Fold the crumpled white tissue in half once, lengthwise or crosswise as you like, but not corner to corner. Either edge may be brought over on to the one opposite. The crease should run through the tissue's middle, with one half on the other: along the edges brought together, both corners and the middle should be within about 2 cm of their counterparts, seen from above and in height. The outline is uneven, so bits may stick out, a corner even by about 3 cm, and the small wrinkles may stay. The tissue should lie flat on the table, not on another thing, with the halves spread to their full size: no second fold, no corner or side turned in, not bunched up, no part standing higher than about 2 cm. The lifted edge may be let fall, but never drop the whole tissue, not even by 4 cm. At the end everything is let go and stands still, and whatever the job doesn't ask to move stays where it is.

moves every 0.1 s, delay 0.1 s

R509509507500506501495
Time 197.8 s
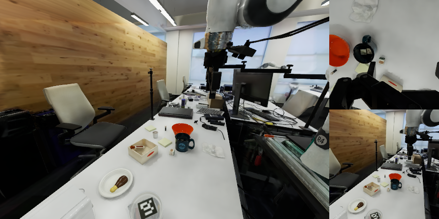C518 R549526372505599516484517403088e653416331

R519519514499513501495
R522522517499515502500
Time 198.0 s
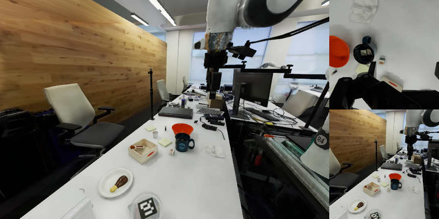C518 R550527372506599516481517403085e653416331

R525526522500518503494
R526528523500520504494
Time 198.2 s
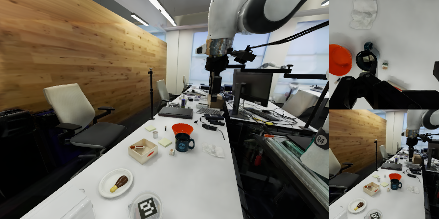C518 R555531376508599514472516405082e653416331

R524525521500518504500
R525526521500519503495
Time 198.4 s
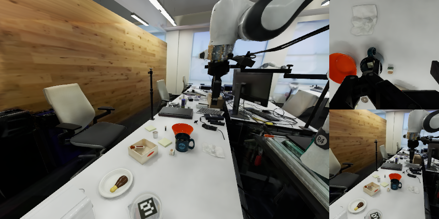C518 R559536379508599513463515408077e653416331

R526528522500520503495
R522525520501518503500
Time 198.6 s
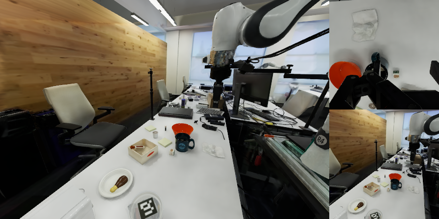C518 R563539381508599511454514412072e653416331

R523528522501518503495
R524530523501520503495
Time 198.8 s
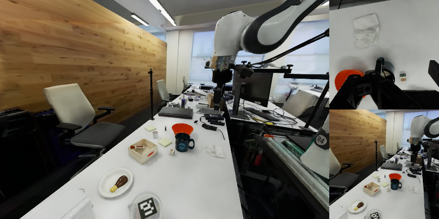C518 R566543384508599510446513417071e652416332

R523527522501518503500
R524530523501518503495
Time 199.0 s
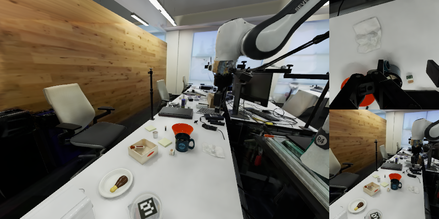C518 R570548386508599509438512422067e651416333

R524532523501519503495
R522529521501518502500
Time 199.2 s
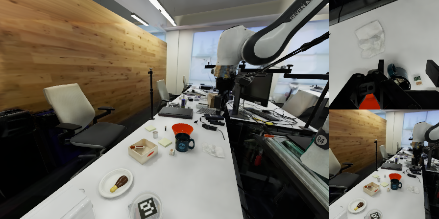C518 R572551388507599508433511427063e650416334

R523531521501519502495
R523533522501520502495
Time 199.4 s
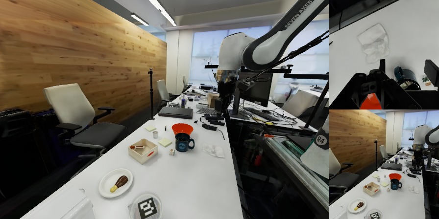C518 R576555391507600507426510434061e648416335

R521530520501517502500
R522533521501518502494
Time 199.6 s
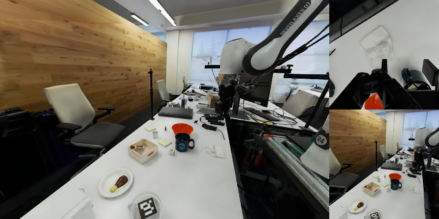C518 R580561394507600506418509443057e644417338

R522536521501519502494
R520533519501518502500
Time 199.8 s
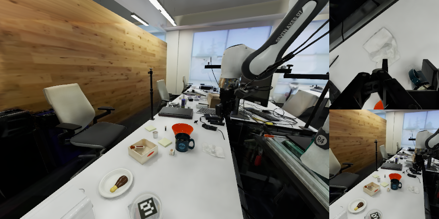C518 R582564396506600505415508448053e642417340

R520536519501518502495
R520538519500520502495
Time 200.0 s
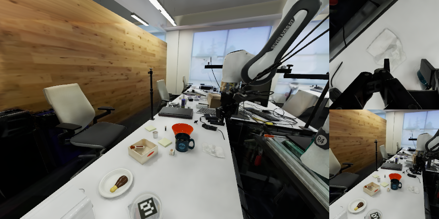C518 R586571399506600504409507458049e638418345

R518535517500518501500
R518538517500519502495
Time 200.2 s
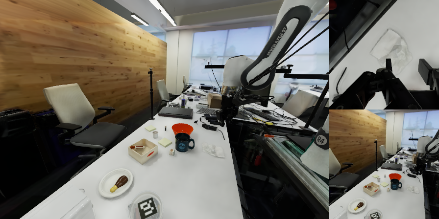C518 R589576401505600504406506467045e634419349

R517541517500521502495
R514537516500519502500
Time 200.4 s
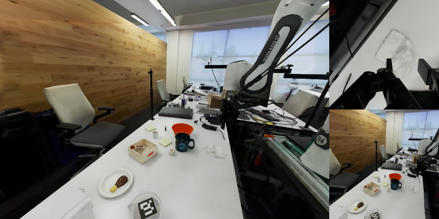C518 R591579402505600503404506473042e631421352

R514541517500520502495
R512543518500521502495
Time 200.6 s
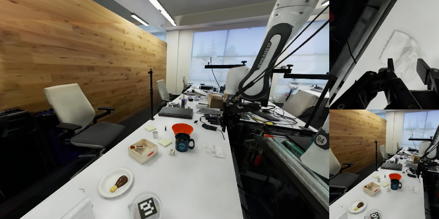C518 R594586404504600502401504485039e626424357

R509540516500519502500
R507544515499519502500
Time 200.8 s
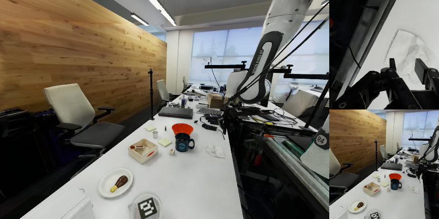C518 R596590405504600502400504492035e623426361

R504544513499519502500
R503542512499518503500
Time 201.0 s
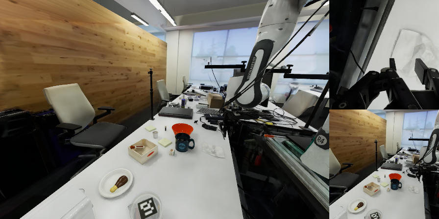C518 R598596406503600501400503501035e620430367

R500532510500513502500
R498528508500512502500
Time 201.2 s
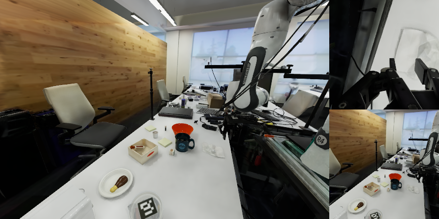C518 R599601407503600500400503509035e617434372

R496524507500511502500
R495521506500511502500
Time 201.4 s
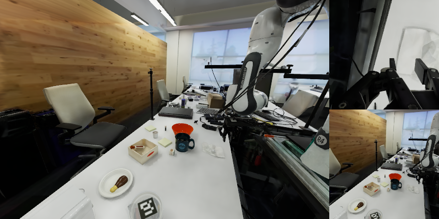C518 R599605408503600500401502513035e616437376

R496519507500510502500
R497517507500509502500
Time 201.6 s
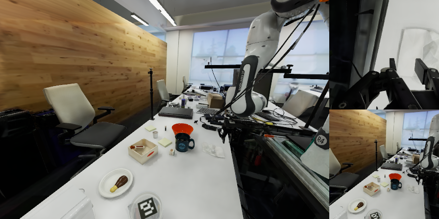C518 R599608408502600499402502519035e615440379

R497515506501508502500
R497514506501507502500
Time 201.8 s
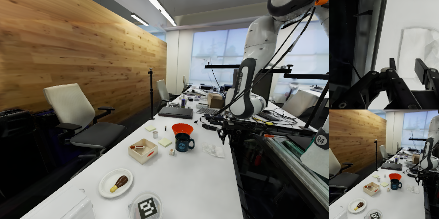C518 R599610408502600499402502521035e614441381

R497513505501507502500
R497513505500507502500
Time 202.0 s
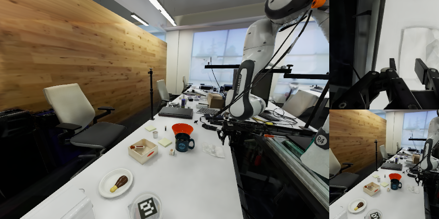C518 R599612408501600500403502523035e614443382

R497510505500505502500
R497506505500504501500
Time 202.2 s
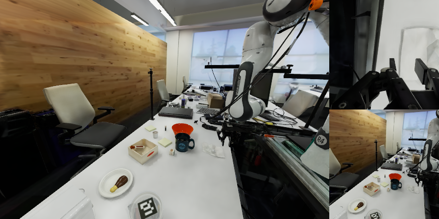C518 R599614408501600499403501526035e614445384

R497504505501503501500
R497502505501503501500
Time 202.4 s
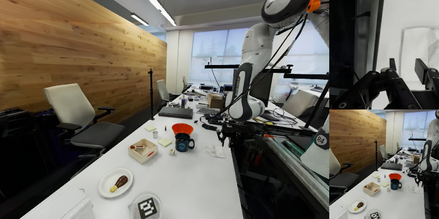C518 R599614408501600499403501526035e614445384

R497501504501503501500
R497501504
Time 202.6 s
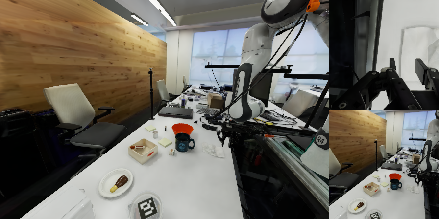C518 R599614409501600499404501526035e613445384

R497501503
R498501502
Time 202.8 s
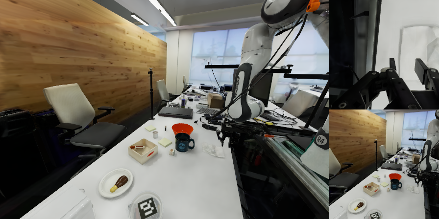C518 R599614409501600500404501528035e613446384

R499501501
R500501501
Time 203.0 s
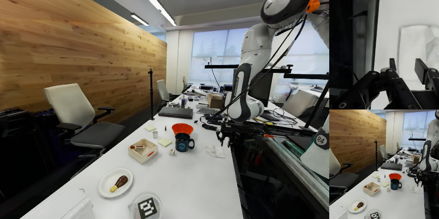C518 R599614409500600500404500528035e613446385

hold
hold
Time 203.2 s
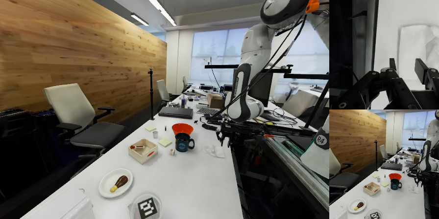C518 R599614409500600500404500529035e613446385

hold
hold
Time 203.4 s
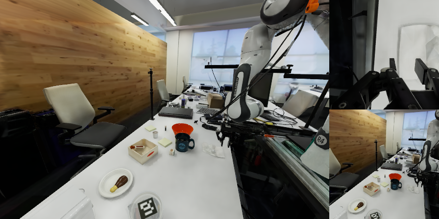C518 R599615410500600500404500529035e613446385

hold
R499510499
R499519499
R498525499500501500500
R498527499
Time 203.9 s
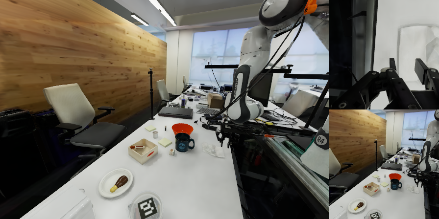C518 R598616409500600500404500529035e613448386

R498525500
R499519501
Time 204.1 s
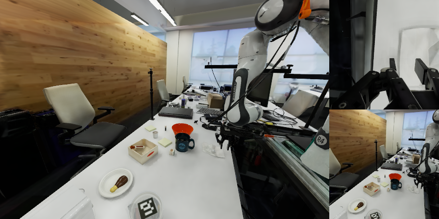C518 R598620409500600500404500529035e611451388

R499515501
R499512502
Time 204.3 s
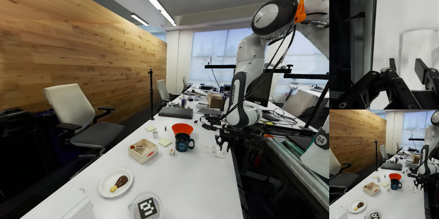C518 R598623409500600500404500529035e610454390

R499510501
R499510501
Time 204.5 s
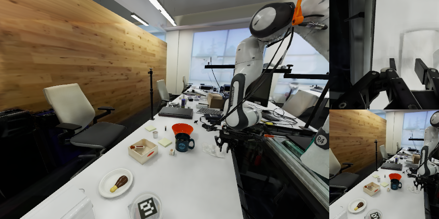C518 R598625409500600500404500529035e610456391

R500511501
R500509501
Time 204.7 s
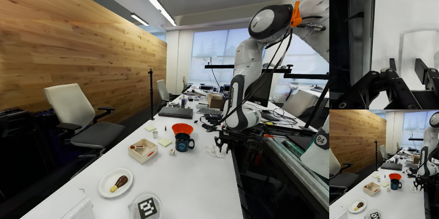C518 R598626409500600500404500529035e609457392

R500506501
R500504501
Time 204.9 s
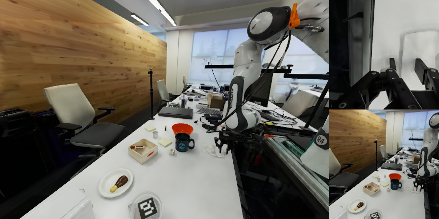C518 R598627409500600500404500529035e609458392

R500503501
R500503501
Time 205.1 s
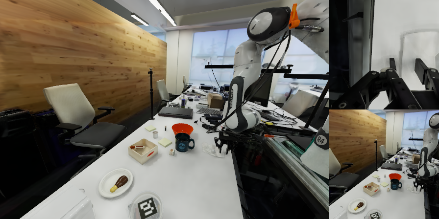C518 R598627409500600500404500530035e609459392

R500503501
R500503501
R500503501
R500503501
R500503501500501500464
R500503501500501500464
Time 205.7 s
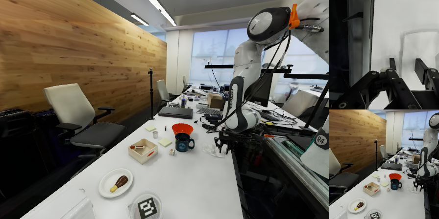C518 R598627409500600500404500530033e609459392

R501503500499500500468
R505503498499500499478
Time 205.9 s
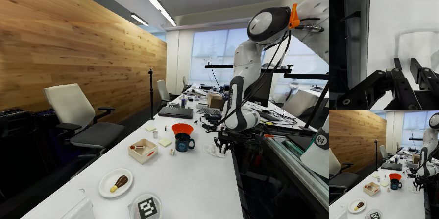C518 R597627410499600501405499530011e609459392

R504504498499500499488
R503504498499499499491
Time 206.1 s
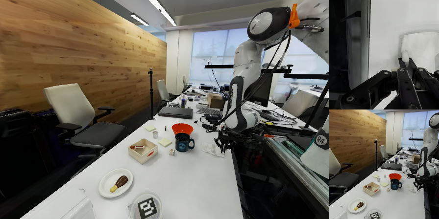C518 R597627410499600500405499531009e609459392

R503504498499499499491
R503504498499499499491
R503504498
R503504498
R503504498
R503504498
R502485498497499500491
R502466498495499500491
R505444495492499502491
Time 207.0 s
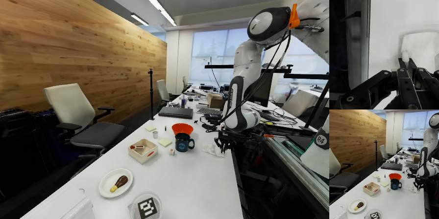C518 R597626410499600500405499531009e611457392

R509424492488498503491
R516412488487497503491
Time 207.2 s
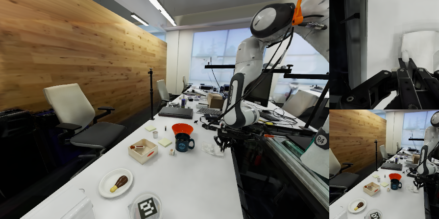C518 R596622410498600497405499533009e614453391

R519428487491496501491
R525429483492496500491
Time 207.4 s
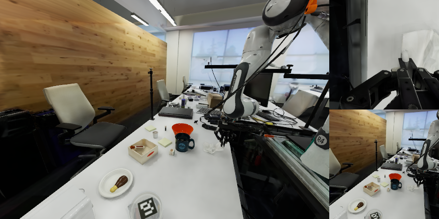C518 R596610412494599490406498534009e624443387

R521443478493495499491
R517450478493495499491
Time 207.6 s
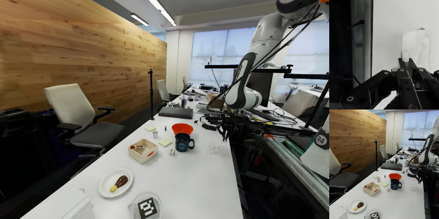C518 R598602411493599487406498533009e629436382

R514462483496496499491
R511472486497497499491
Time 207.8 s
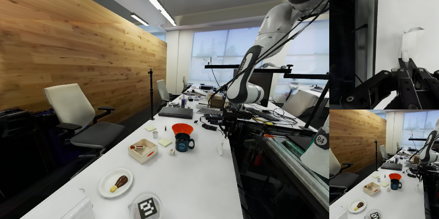C518 R599598410493599486405498533009e632433379

R509481486498497499491
R507486487498497498491
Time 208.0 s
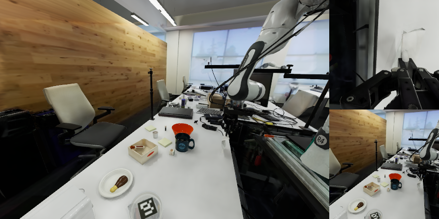C518 R599596410493599485405498532009e633431376

R506489488498497498491
R505490490498497498491
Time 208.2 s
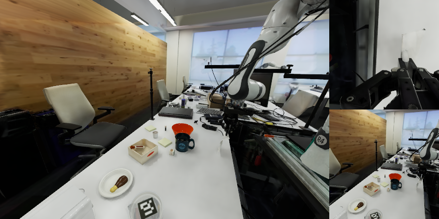C518 R599595410493599485405498532009e633430376

R503490491498497498491
R501491492498497498491
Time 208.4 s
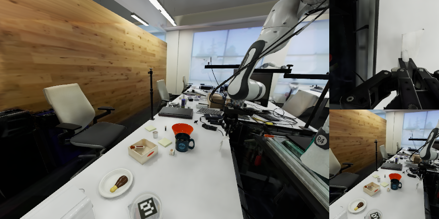C518 R599595410493599485405498532009e633430376

R489493500497498498491
R476496508496498499491
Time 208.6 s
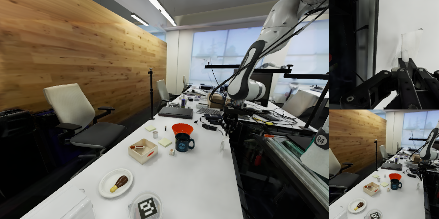C518 R599595410493599485405498532009e633430376

R475497509496498499491
R471504512496498498491
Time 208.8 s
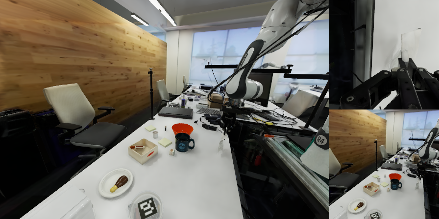C518 R594594412492599485405497531009e632431376

R469510513496499498491
R468513514497499497491
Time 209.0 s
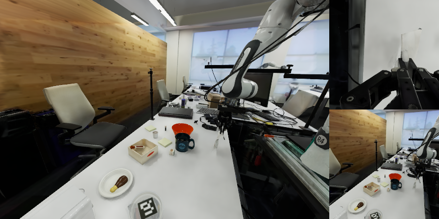C518 R590594414491598484405497531009e631432377

R468518516497499497491
R468521517497498497491
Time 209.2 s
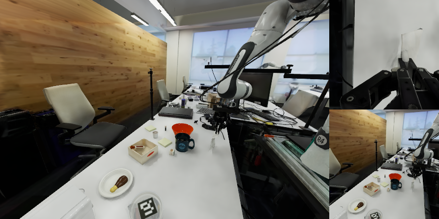C518 R584596417491598484405496532009e628435380

R470523518497498496491
R471527519498498496491
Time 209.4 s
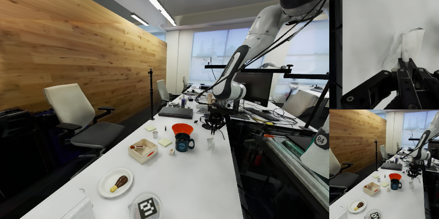C518 R578599419490598484405496532009e625438383

R473530519498498496491
R479527515498497495491
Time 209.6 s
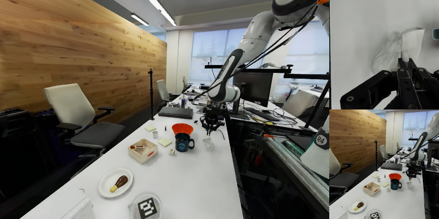C518 R572603423490598483405495532009e621443387

R495521506500497495491
R510514498502497494491
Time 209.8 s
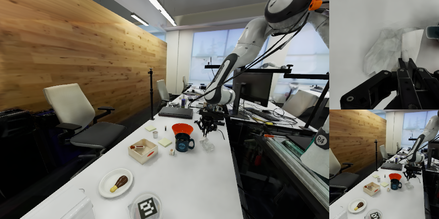C518 R569607425490598483405496532009e619447389

R527509488504498494491
R537506483507498494491
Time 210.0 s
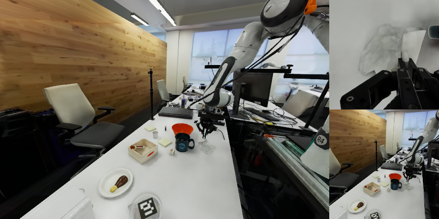C518 R570609424491598483405497532009e618449390

R543510477508498494491
R543512474507497494491
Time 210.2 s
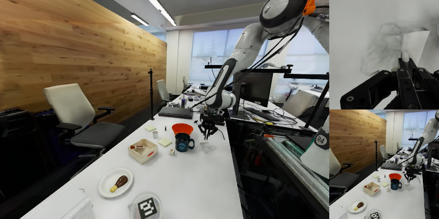C518 R575613422493599487405498532009e617449390

R534508478506497495491
R527510482506497496491
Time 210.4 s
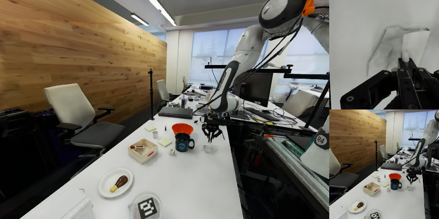C518 R581615419495599489405498532009e616449390

R522510487506498496491
R519511489506498496491
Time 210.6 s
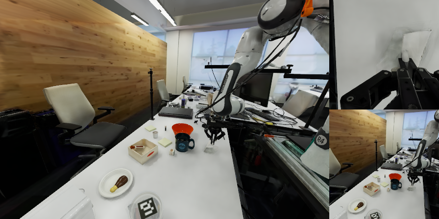C518 R583617417495600492405498532009e615450390

R516511490505498496491
R512506492504498497491
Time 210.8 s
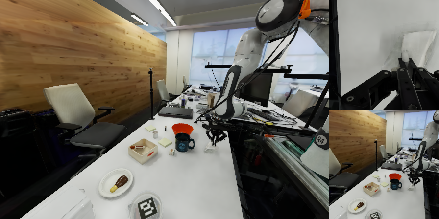C518 R585620416496600494405498532009e613452390

R510504494503498497491
R509503495503498497491
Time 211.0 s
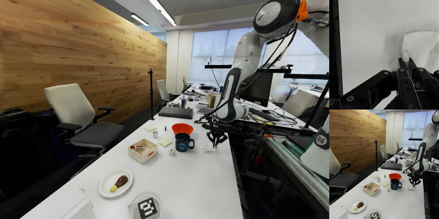C518 R586621416497600495405499532009e612453390

R509503496503498497491
R508504496504497497491
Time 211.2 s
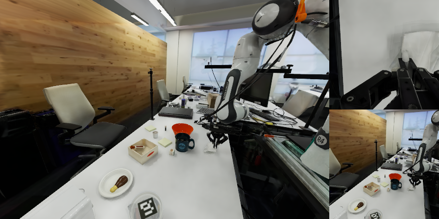C518 R586622416497600496405499532009e611454390

R508505495504497497491
R508505495503498497491
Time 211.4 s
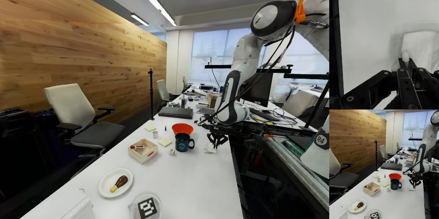C518 R587624415498600498405499532009e609456390

R507502495502498498491
R506499497502498498491
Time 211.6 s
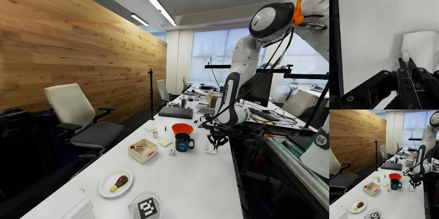C518 R587625415498600498405499532009e608456390

R506496498502498498491
R506495499
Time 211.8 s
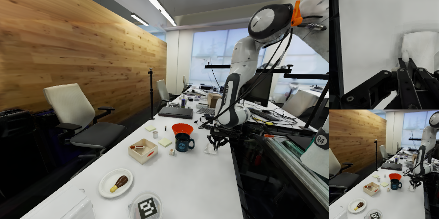C518 R587625415498600499405499532009e608457390

R505495498
R505495498
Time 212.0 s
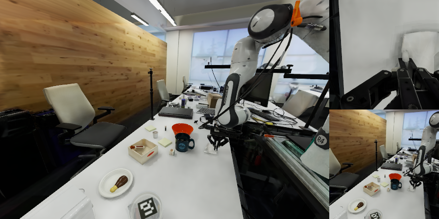C518 R588625415498600499405499531009e608457390

R504495497
R503495497
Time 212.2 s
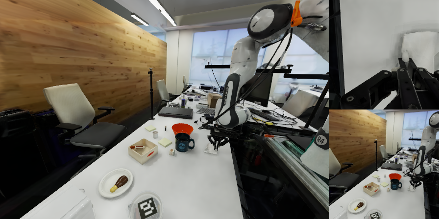C518 R588625415500600500405500531009e607457389

R502495498
R502494499
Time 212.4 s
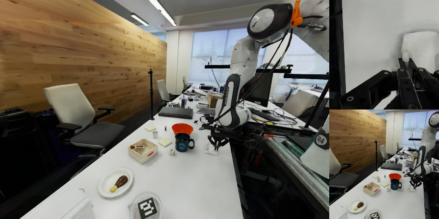C518 R588625414500600500405500530009e606457389

R501495500
R500496500
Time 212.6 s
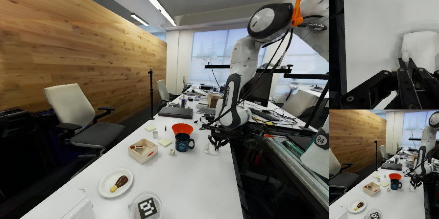C518 R589625414500600500405500530009e606457389

R500497500
hold
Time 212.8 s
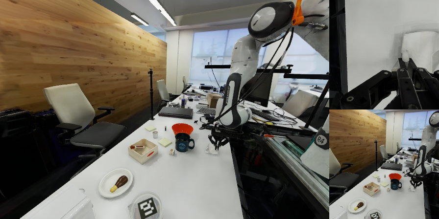C518 R589624414500600501405500530009e606456388

hold
hold
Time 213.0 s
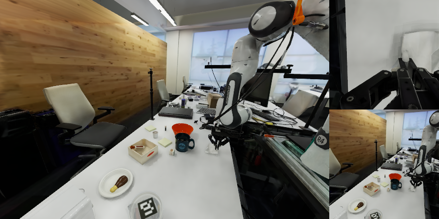C518 R589624414500600501405500530009e606456388

hold
hold
R500501500499500500527
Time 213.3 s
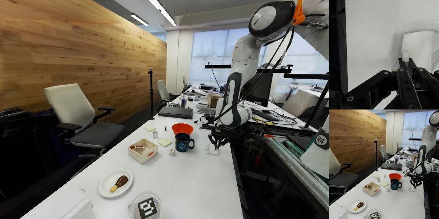C518 R589624414500600501405500530009e606456388

R500501500499500500527
R500501500499500500525
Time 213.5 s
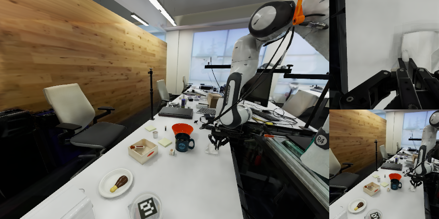C518 R589624414500600501405500530015e606456388

R500501500499500500515
R500501499499500500506
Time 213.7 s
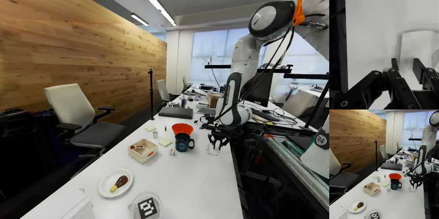C518 R589624414500600501405500530032e607456388

hold
hold
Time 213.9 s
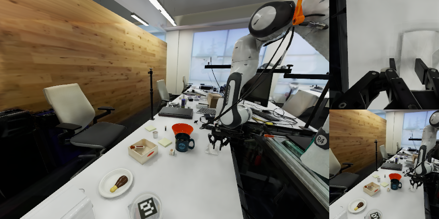C518 R589624414500600500405500530035e607456388

R498501500
R497501500
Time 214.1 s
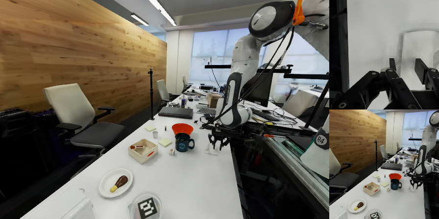C518 R589624414500600500405500530035e607456389

R498501501
R498500501
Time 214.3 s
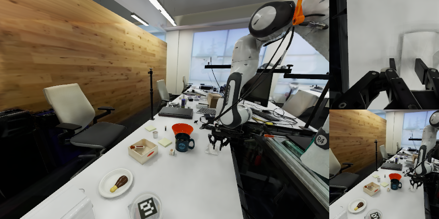C518 R589624414500600500405500530035e607456389

hold
R499476501
R500452501
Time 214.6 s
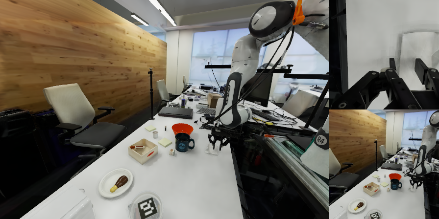C518 R589624414500600500405500530035e607455388

R500429500
R503412497
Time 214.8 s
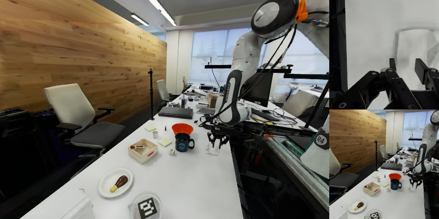C518 R588619415500600499405500530035e609451386

R506430494
R509453492
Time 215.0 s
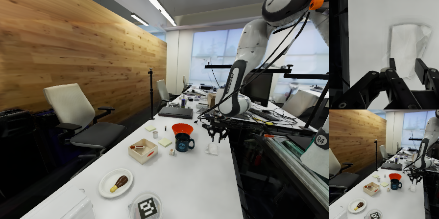C518 R586608417499600499405500530035e613443381

R510477490
R509494491
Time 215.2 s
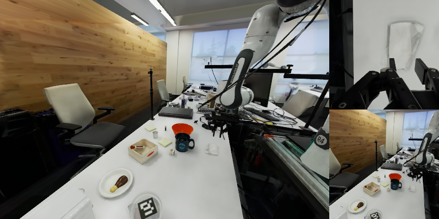C518 R587599416499600499405499530035e617436375

R507500493
R505501496
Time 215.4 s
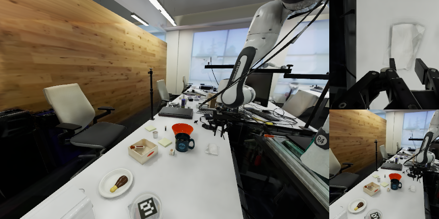C518 R588600415500600499405500530035e617435374

R503500498
hold
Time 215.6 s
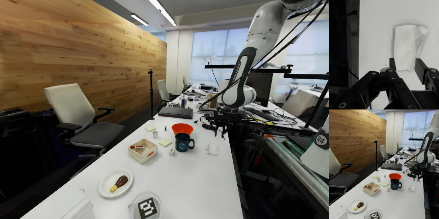C518 R589600414500600499405501530035e617435374

hold
R498498501
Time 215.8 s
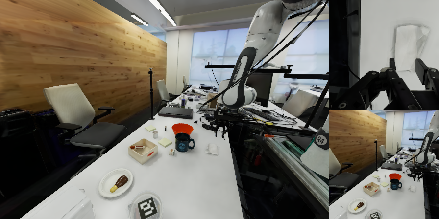C518 R589600414501600499404501529035e617435374

R499498502
R499499502
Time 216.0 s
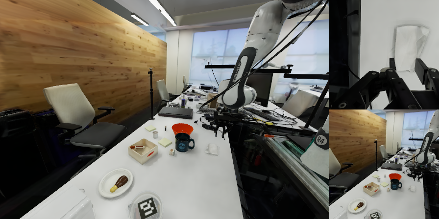C518 R589600414501600499404501529035e617435373

hold
hold
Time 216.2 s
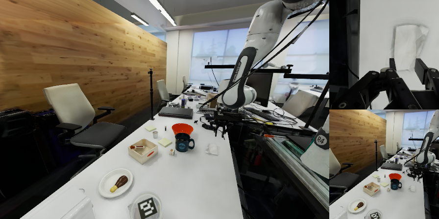C518 R589600414500600499404501529035e617435373

hold
hold
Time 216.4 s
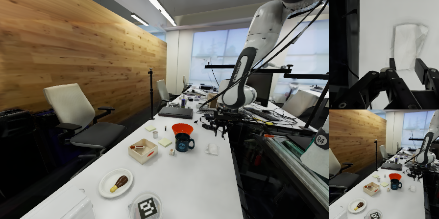C518 R589600414500600500405500530035e617435373

hold
hold
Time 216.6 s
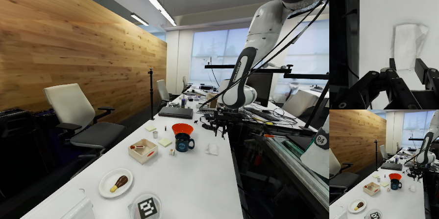C518 R589600415500600500405500530035e617435373

hold
hold
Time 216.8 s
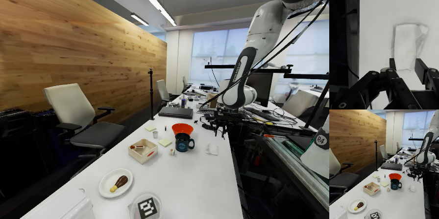C518 R589600415500600500405500530035e617435373

hold
hold
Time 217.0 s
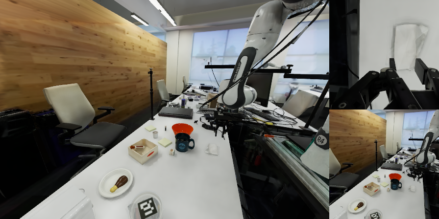C518 R589600415500600500405500530035e617435373

hold
hold
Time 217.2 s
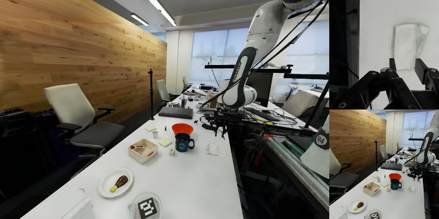C518 R589600415500600500405500530035e617435373

hold
hold
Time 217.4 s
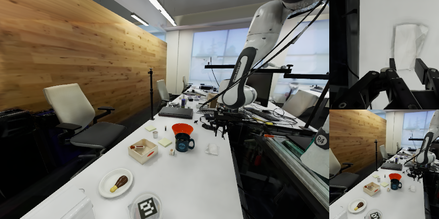C518 R589600415500600500405500530035e617435373

hold
hold
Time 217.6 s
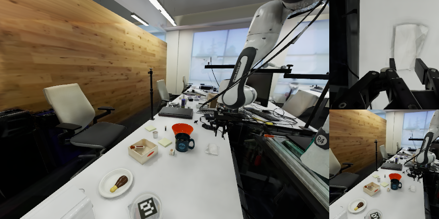C518 R589600415500600500405500530035e617435373

done
